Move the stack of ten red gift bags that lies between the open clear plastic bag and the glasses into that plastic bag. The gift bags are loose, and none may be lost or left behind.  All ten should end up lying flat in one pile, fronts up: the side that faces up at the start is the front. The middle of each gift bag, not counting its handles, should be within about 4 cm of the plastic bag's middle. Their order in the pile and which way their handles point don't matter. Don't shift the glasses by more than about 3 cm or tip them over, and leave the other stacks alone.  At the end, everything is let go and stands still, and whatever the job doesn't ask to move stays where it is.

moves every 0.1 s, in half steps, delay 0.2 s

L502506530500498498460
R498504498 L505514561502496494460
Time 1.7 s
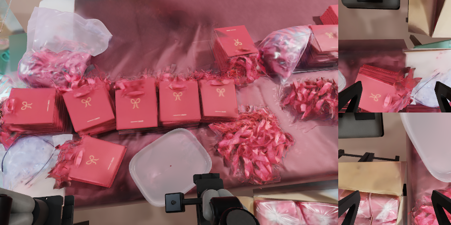C565 R535669259501600500495500600089e592581209 L440658251498600499401497489089e387595189

R498504496 L513522589505496490460
L514524601507496491460e535552569
L513530609507496491461e542538576
L515524612509496491476
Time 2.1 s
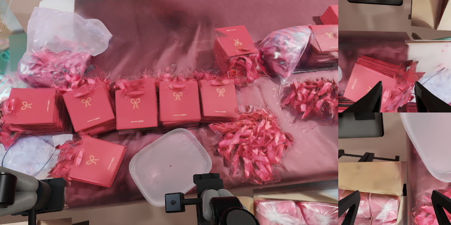C565 R535669259501600500495500600089e592581209 L439665267501600499401501484014e392606199

L517530612509496489500
L522546602505496488500
L518542578505496490500e549514560
L521528560505498490500e536496547
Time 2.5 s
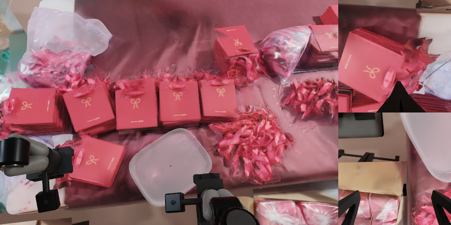C565 R535669259501600500495500600089e592581209 L439672285505600502402505480000e399612209

L513504535504500496500
L505496518
L511494507
L510496505
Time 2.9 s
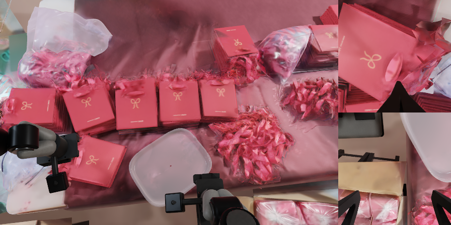C565 R535669259501600500495500600089e592581209 L440676292508600503403508479000e405614216

L510496505
L510496505
L508496503
L504498502
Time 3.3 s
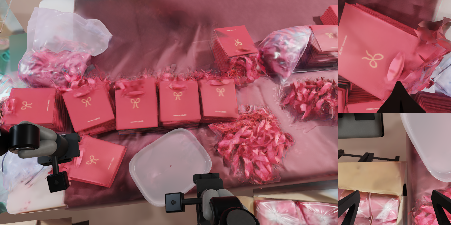C565 R535669259501600500495500600089e592581209 L441676292508600503403509479000e405614216

hold
hold
hold
hold
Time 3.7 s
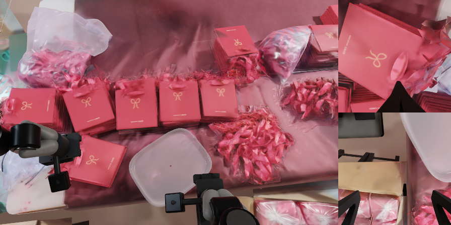C565 R535669259501600500495500600089e592581209 L442675293511599505403512480000e404615215

L474502496505498488500
L450502492508494479500
L419530479508488473500
L414556469509486469500
L440586467509486465500
L468604469507488462500
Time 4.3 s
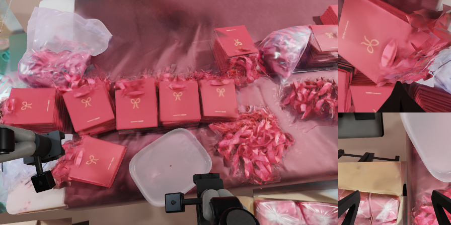C565 R535669259501600500495500600089e592581209 L428678293530594518409534475000e404623209

L504614474507490460500
L528612476507490458500e544572479
L534588483507492464500e517530483
L513564487506494476500
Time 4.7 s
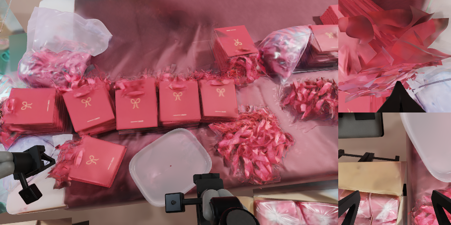C565 R535669259501600500495500600089e592581209 L428697290552581527424559473000e408636204

L495540492503494492500
L500528494
L507524493e494494500
L509522491e492492499
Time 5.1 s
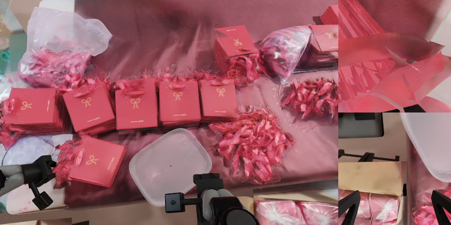C565 R535669259501600500495500600089e592581209 L427703289556577531428564472000e409638203

L503516492
L492512497
L496510496
L494510496
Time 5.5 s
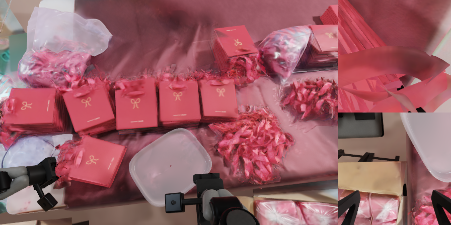C565 R535669259501600500495500600089e592581209 L430706289558576531429565472000e409638203

L494508496
L496510496
L496508496
L496510496
L496508498
L496506498
L496508496
L498508498
L496506498
L496506498
L496506498
L496506498
L496506498
L496506498
L496506498
L502500496
L509494493
L515498487
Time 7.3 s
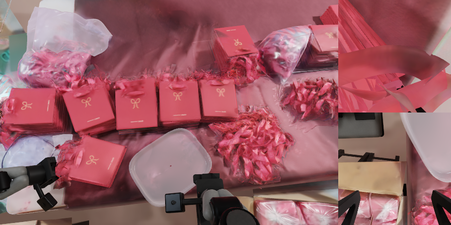C565 R535669259501600500495500600089e592581209 L430706289557577531429564472000e409638202

L517500485
L518502477498500502500
L523500470498500504500
L529502464496502504500e483504461
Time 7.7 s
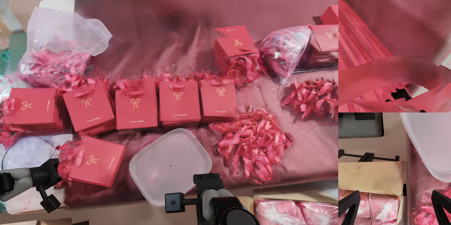C565 R535669259501600500495500600089e592581209 L433705287555578531428563471000e408640199

L527504464494502505500e483498464
L527502464493502507500
L531502466496502506500
L535504467496502504500
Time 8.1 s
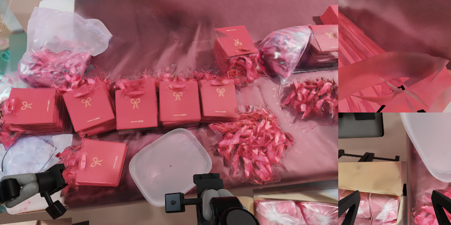C565 R535669259501600500495500600089e592581209 L438705281551581529424558470000e406641192

L535504469496502506500
L539502469496504506500
L540502471496504506500
L528502480
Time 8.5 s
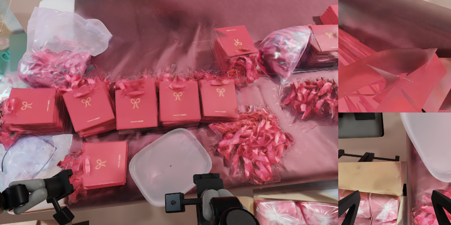C565 R535669259501600500495500600089e592581209 L443705277547584527422554469000e405642188

L517500489
L496488494
L486474495
L484442495493502509500
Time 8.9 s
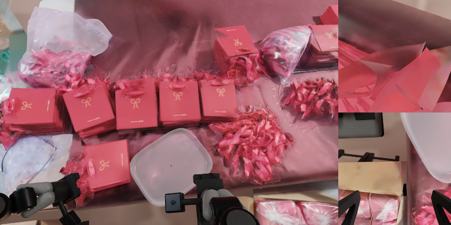C565 R535669259501600500495500600089e592581209 L446705275546585525421552469000e404641186

L484418495488504523500
L494390505489506531500
L497382512487506535500
L524398530485508537500
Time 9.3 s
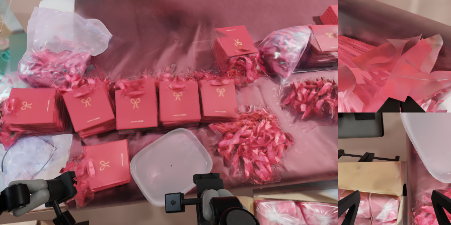C565 R535669259501600500495500600089e592581209 L444692274535592518415539466000e399633189

L546412552487508537500
L576442574489508533500
L588466583489508531500e578474629
L594492584489506531500e600468631
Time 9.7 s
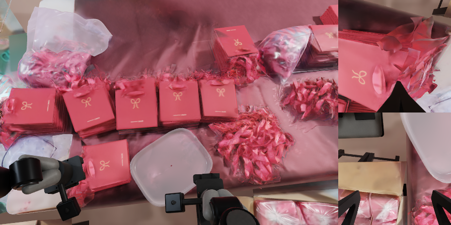C565 R535669259501600500495500600089e592581209 L450678281509600505407510466000e402623205

L589496588489508533500
L574494576494506526500
L568496554495508518500
L542496525497506508500e551466538
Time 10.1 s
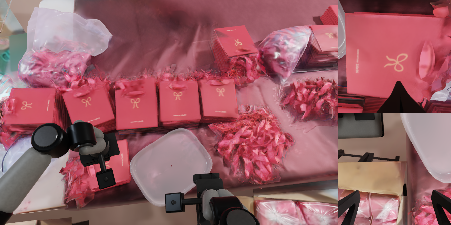C565 R535669259501600500495500600089e592581209 L464680296486599494407485468000e419618225

L515492511
L504492506
L502496502
L504498500
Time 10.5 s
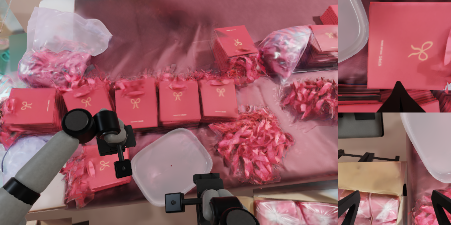C565 R535669259501600500495500600089e592581209 L469680299481598494407480470000e428614232

L504496502
hold
hold
hold
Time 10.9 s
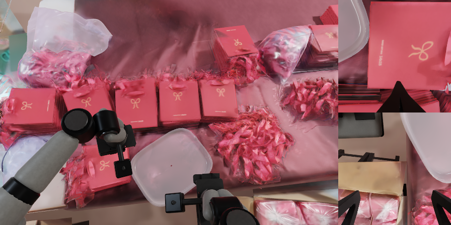C565 R535669259501600500495500600089e592581209 L469680299482598494407481470000e428614232

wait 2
L504526498500502500540
L508552499500504500540
L504556496500502502540
L513546491498502500524e517488509
Re492482505 L506530495498500500510e513472511
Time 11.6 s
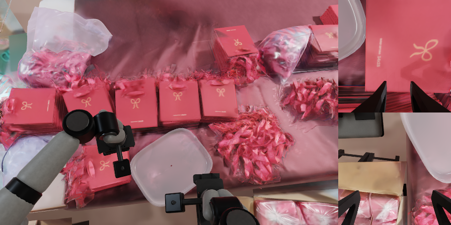C565 R535669259501600500495500600089e592580209 L468686299481598494406480471042e429614233

Re490480505 L500516498
R497494510 L500516494498498500500
R495494512 L501524484494500502500e510488505
L493528481492500501500e509484507
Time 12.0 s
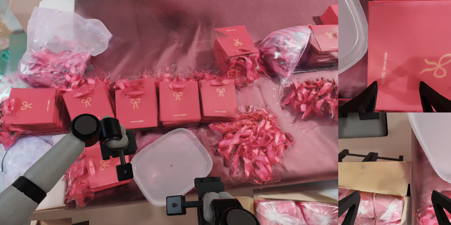C565 R536669259502600499496501600089e591579209 L470690298482598494406481472051e432612234

L486532477492500501500
Re490482503 L482530474494498502500
Re490480503 L474530474494496502500
R500496504 L461530467494492502500
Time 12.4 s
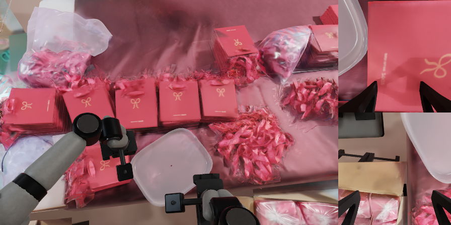C565 R536670258501600498495502600089e591578210 L470691298483598493406481472051e431609234

R500496506 L449530462494488504500e469488487
L439532459491486507500e465484485
L433532458491484509500
L431532458491484509500
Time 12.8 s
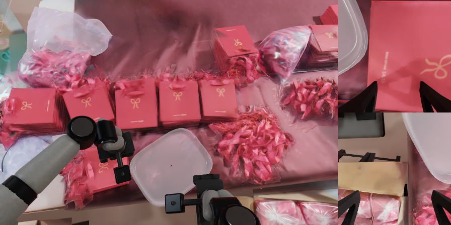C565 R535669259501600499495501600089e590576210 L468690296486599493407485468051e427607233

R500502496e492484503 L429532456491484509500
R498502496e492484503 L429534454491484509500
R500496504 L431534454493486509500
R474500498512494505500 L434532452493486509500e468488477
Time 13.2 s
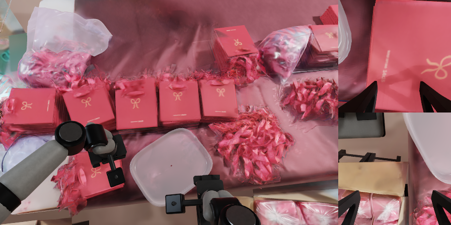C565 R536669258501600498496502600089e589576210 L461690292487599491410484459051e421604230

R453506486521490510500 L434534450491484509500e470486477
R428510472529486514500 L434532448489484509500
R425522462531488515500 L436532447491484507500
R421524465533486515500e486530525 L438534445491486507500
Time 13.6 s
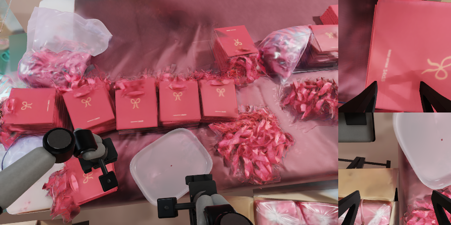C565 R525669258493598517488482598089e589578212 L454690288487599490414484451051e416601226

R414524467533484517500e479536536 L438534445491486507500
R416524469533482515500 L440534443489486507500
R417520481537484515500 L441534441489484507500
R415534465531482515500 L443534439489484507500
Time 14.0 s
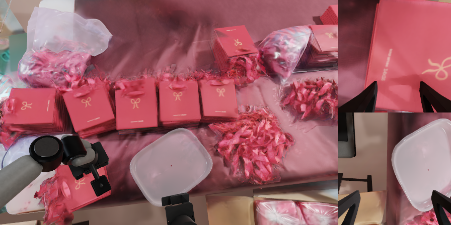C565 R510671255481590539482458589089e586587216 L449690285488599490418484446051e411599223

R414536467533482515500 L443534435489484507500
R420538473535482515500 L445534433489486507500
R418538471533482515500 L449534434489486507500
R418540473533482515500 L455534438488488505500
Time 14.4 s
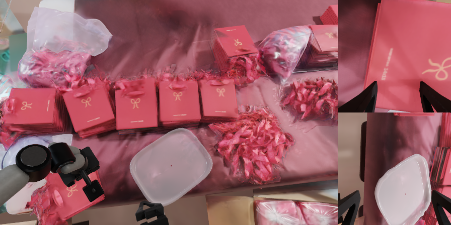C565 R490677250463572559479432570089e579606222 L443690279489599489424484437051e406597218

R416540475535482515500e450604494 L461534443488490505500
R418544475535482515500e451604482 L466534449488492505500
R418548471531482515500 L470534451488494505500
R417546479533482515500 L480500474493496507500
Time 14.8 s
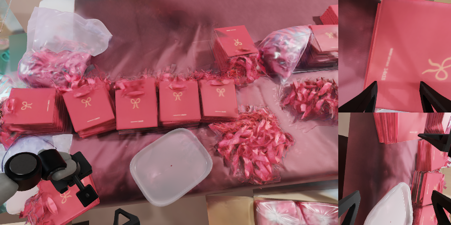C565 R474684248449550570480414547089e569625221 L440690277490599488427484434051e404595215

R413538483537482517500 L486466499499496508500
R417546479535480517500 L486434495496498506500
R418550477533480517500 L489410491492500501500
R436544479525484512500 L485422485
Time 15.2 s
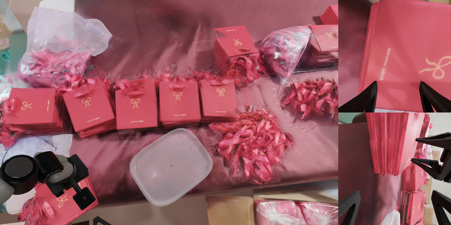C565 R458692247436524573487403520089e561643211 L438683274488598484428480433051e402590213

R448536474517488509500 L481444482
R470518479507492507500 L489474485
R487508487 L493494489
R493500487 L498502494
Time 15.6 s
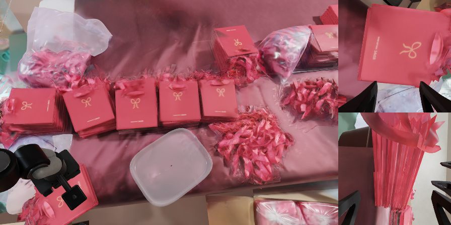C565 R451697245432512572491401508089e556653200 L436673272488598483429480433051e400585211

R495498494 L498504494
R495498494 L498502494
R495498494 L500502494
R496502494 L500502496
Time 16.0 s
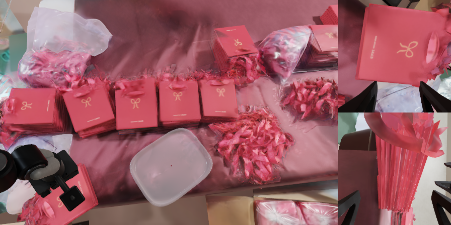C565 R450697245431512571491401508089e555654198 L436673272487598483429479433051e400584210

R496502496
hold
hold
hold
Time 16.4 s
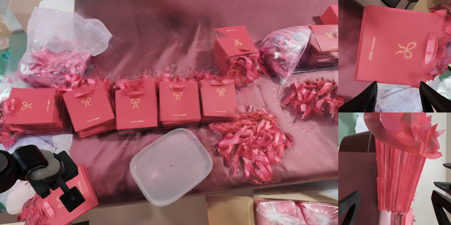C565 R450697244430512571491401508089e555654199 L436673271487598483429479433051e400584210

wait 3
R492500505 L498476498
R483500513504500502500 L498454498
R476498518505500506500e476522470 L493426493
R478498528507504507500e471526460 L485416491
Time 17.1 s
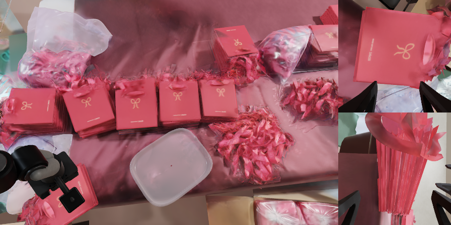C565 R448697244429511570492401508089e553655198 L436670270487597481428478434051e399582208

R470504520 L475412484
R466504523 L472414480
R465496539502500502500 L468420469
R466494547e458512493 L465426465
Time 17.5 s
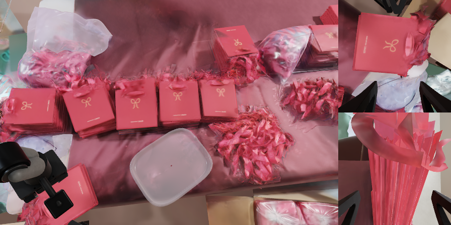C565 R442697248429506570496400505089e548658194 L433655266487597481428478434051e398573201

R473496540e465514485 L468442469e500452448
R480500526 L472456476e505460458
R486506501 L487476491
R498506504 L496486504
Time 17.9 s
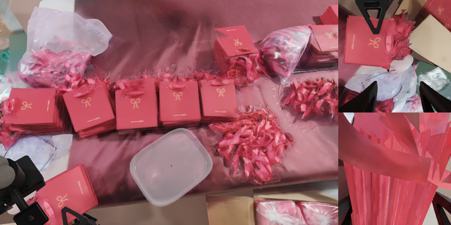C565 R436695256429504570497400502089e542660195 L427644259486597481428477434051e397565193

R502506504 L502496504
R502506504 L502498502
R504506504 L502498504
R504504504 L502498504
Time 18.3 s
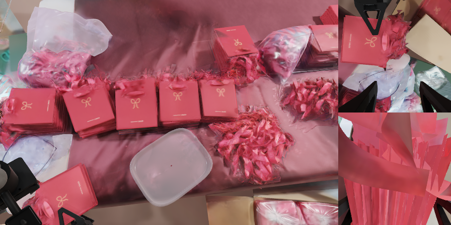C565 R436696256429504570497400503089e541660194 L426643259486597481428477434051e397563191

L502498502
hold
hold
hold
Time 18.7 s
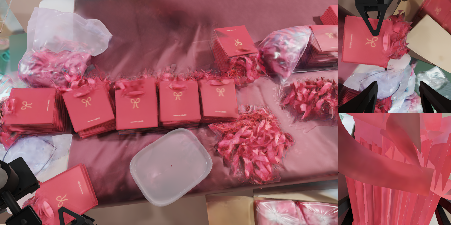C565 R436696257429505570496400503089e540660194 L426643259487597482428478434051e397563191

hold
R500498500500500500494
R500496500500500500494
R500492500502500500488
R500488498502500500488e500506478
R500480498502500502488e502506474
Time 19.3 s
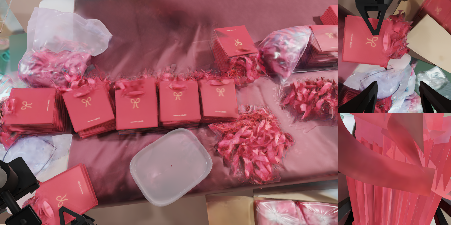C565 R436696257429505571496400503077e541661193 L426642259487597482428478434051e397563191

R498478498500502502488
R500464502500498502488
R505450508500496502488
R533434515502492502494
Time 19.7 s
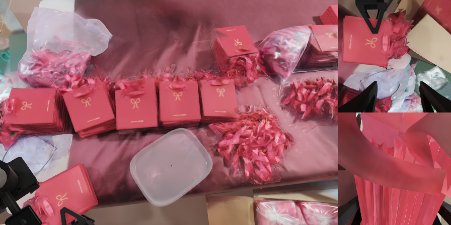C565 R437694256430507571495400505070e544660191 L426642259487597482428478434051e397563191

R561430517500492500494
R583446513500490498494e600466508
R590466507498488496504e598460504
R598480510498490498500
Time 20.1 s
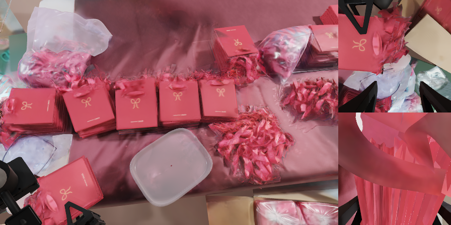C565 R446682259426507567495400506070e556656193 L426642259487597482428478434051e397563191

R598482508498490498500
R600480510500490498500
R598474510502490500500
R600480510502492500500
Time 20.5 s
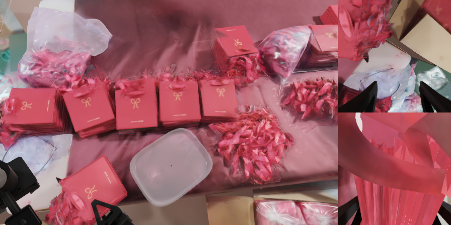C565 R468680261422513561491401510070e576645194 L426642259487597482428478434051e397563191

R600484506502492500500e565436495
R598486506502490500500e559436493
R598488504500490500500
R596492498498490502500
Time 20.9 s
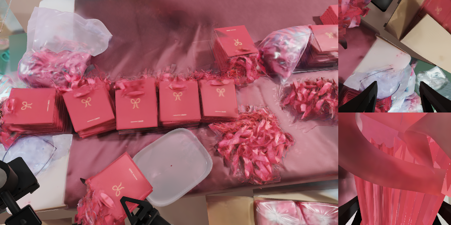C565 R488679262418515556489401509070e588632193 L426642259487597482428478434051e397563191

R598488504500490502500
R580492502500494502500
R553500486496494504500
R520506478492496505500
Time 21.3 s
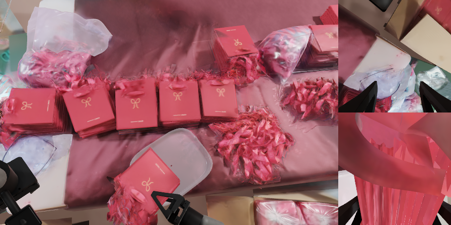C565 R506676267416516553485401506070e594626190 L426642259487597482428478434051e397563191

R505496492
R494488498
R494488500
R496490500
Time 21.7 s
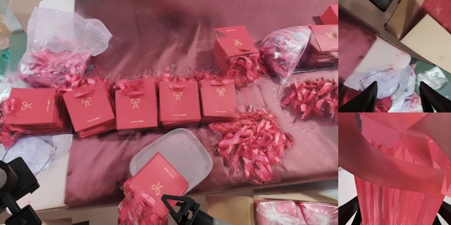C565 R508679263415517550486402511070e596626186 L426642259487597482428478434051e397563191

R498490502
R500492502
R500494502
hold
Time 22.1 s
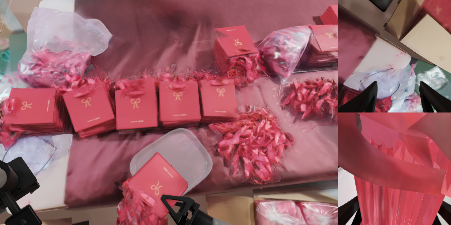C565 R508678263415516550487401511070e596626186 L426642259487597482428478434051e397563191

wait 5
R508498521498504498500
R517494541495510494500
R525498566491514487500
R528500577489516485500e495508508
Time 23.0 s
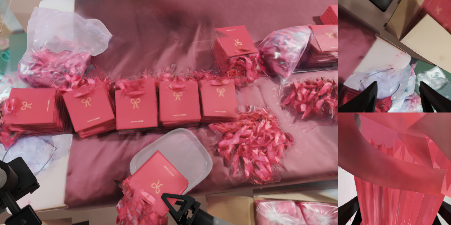C565 R509677266416517552488401513070e596626187 L426642259487597482428478434051e397563191

R527510584491518485500e486528505
R522522580489520487500
R508544551487516489500
R501550534491514491500
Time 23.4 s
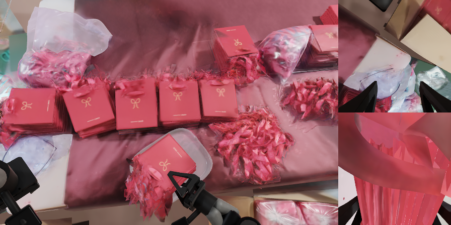C565 R514678281425528560481404521070e594628189 L426642259487597482428478434051e397563191

R499542516494508496500
R501532508
R504516504
R500506502
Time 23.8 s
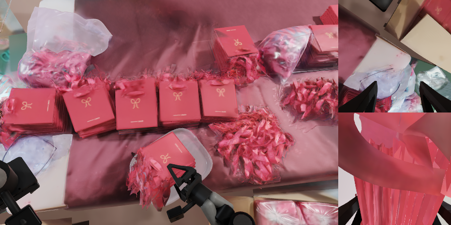C565 R514686285430534563480406528070e590634190 L426642259487597482428478434051e397563191

hold
hold
R494508500495498484521
R490514499490496469521
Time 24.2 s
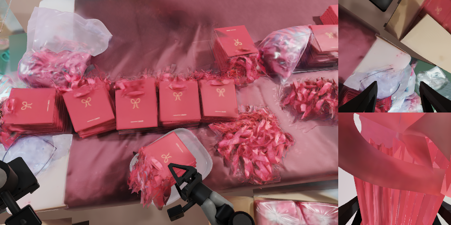C565 R514686286430534563479406527070e590634190 L426642259487597482428478434051e397563191

R496512502488498471514
R508518501486500477500
R528512476489502487500
R542496455495502494500
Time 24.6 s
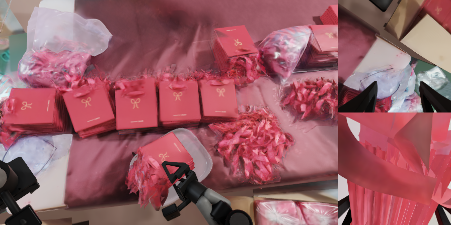C565 R512688286435548558464413532089e592630191 L426642259487597482428478434051e397563191

R555490444
R559500437
R539504459
R521512484
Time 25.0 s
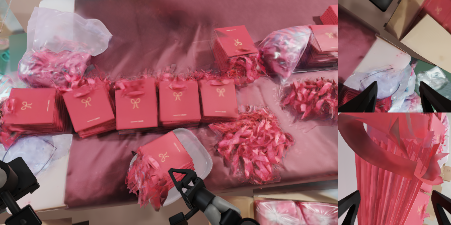C565 R520684275436550558462414533089e598619191 L426642259487597482428478434051e397563191

R510508501
R508506503
R508506503
R508506503
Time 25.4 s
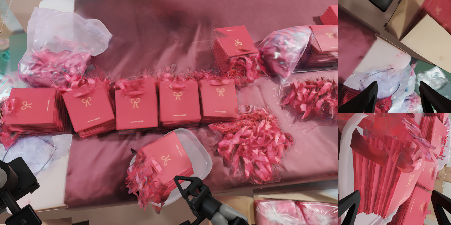C565 R521684274436551557461414534089e600613192 L426642259487597482428478434051e397563191

R506506500
R504504500
hold
hold
hold
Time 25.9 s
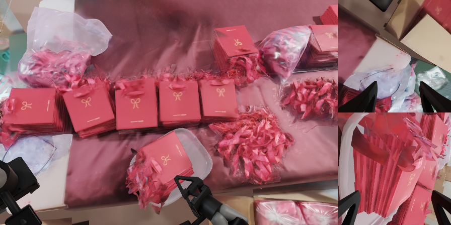C565 R521685274437551558461414534089e600608194 L426642259487597482428478434051e397563191

hold
R526470478
R550438456
R548426454
R536424471500498494500
R515450489e488428503
R504480498e499480492
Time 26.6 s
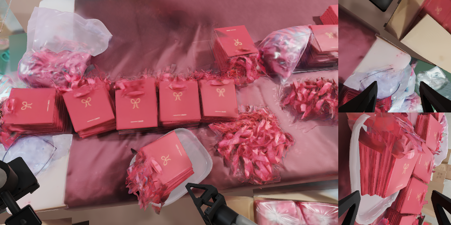C565 R530671267437552558462415536089e600586200 L426642259487598482428478434051e397563191

R498496504
R494500496
R496500496
R496502496
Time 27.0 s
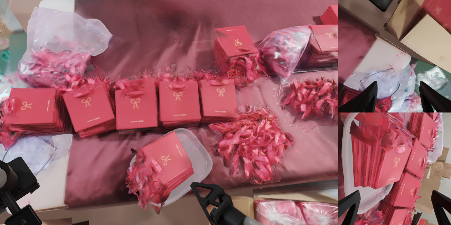C565 R531669267438551559462414534089e599580200 L426642259487598482428478434051e397563191

R496502496
hold
hold
hold
hold
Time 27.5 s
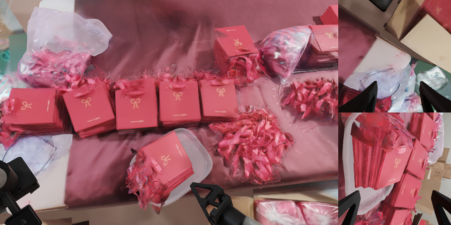C565 R530669267438551559462414534089e599580200 L426642259487598482428478434051e397563191

hold
hold
hold
hold
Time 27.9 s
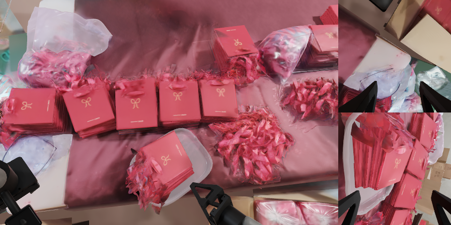C565 R530669267438551559462414534089e599580200 L426642259487598482428478434051e397563191

hold
hold
hold
hold
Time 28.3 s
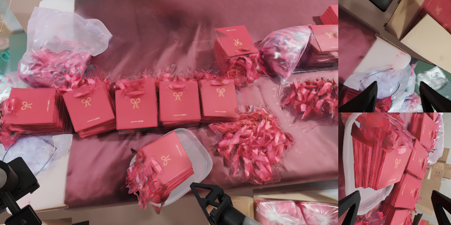C565 R530669267438551559462414534089e599580200 L426642259487598482428478434051e397563191

done
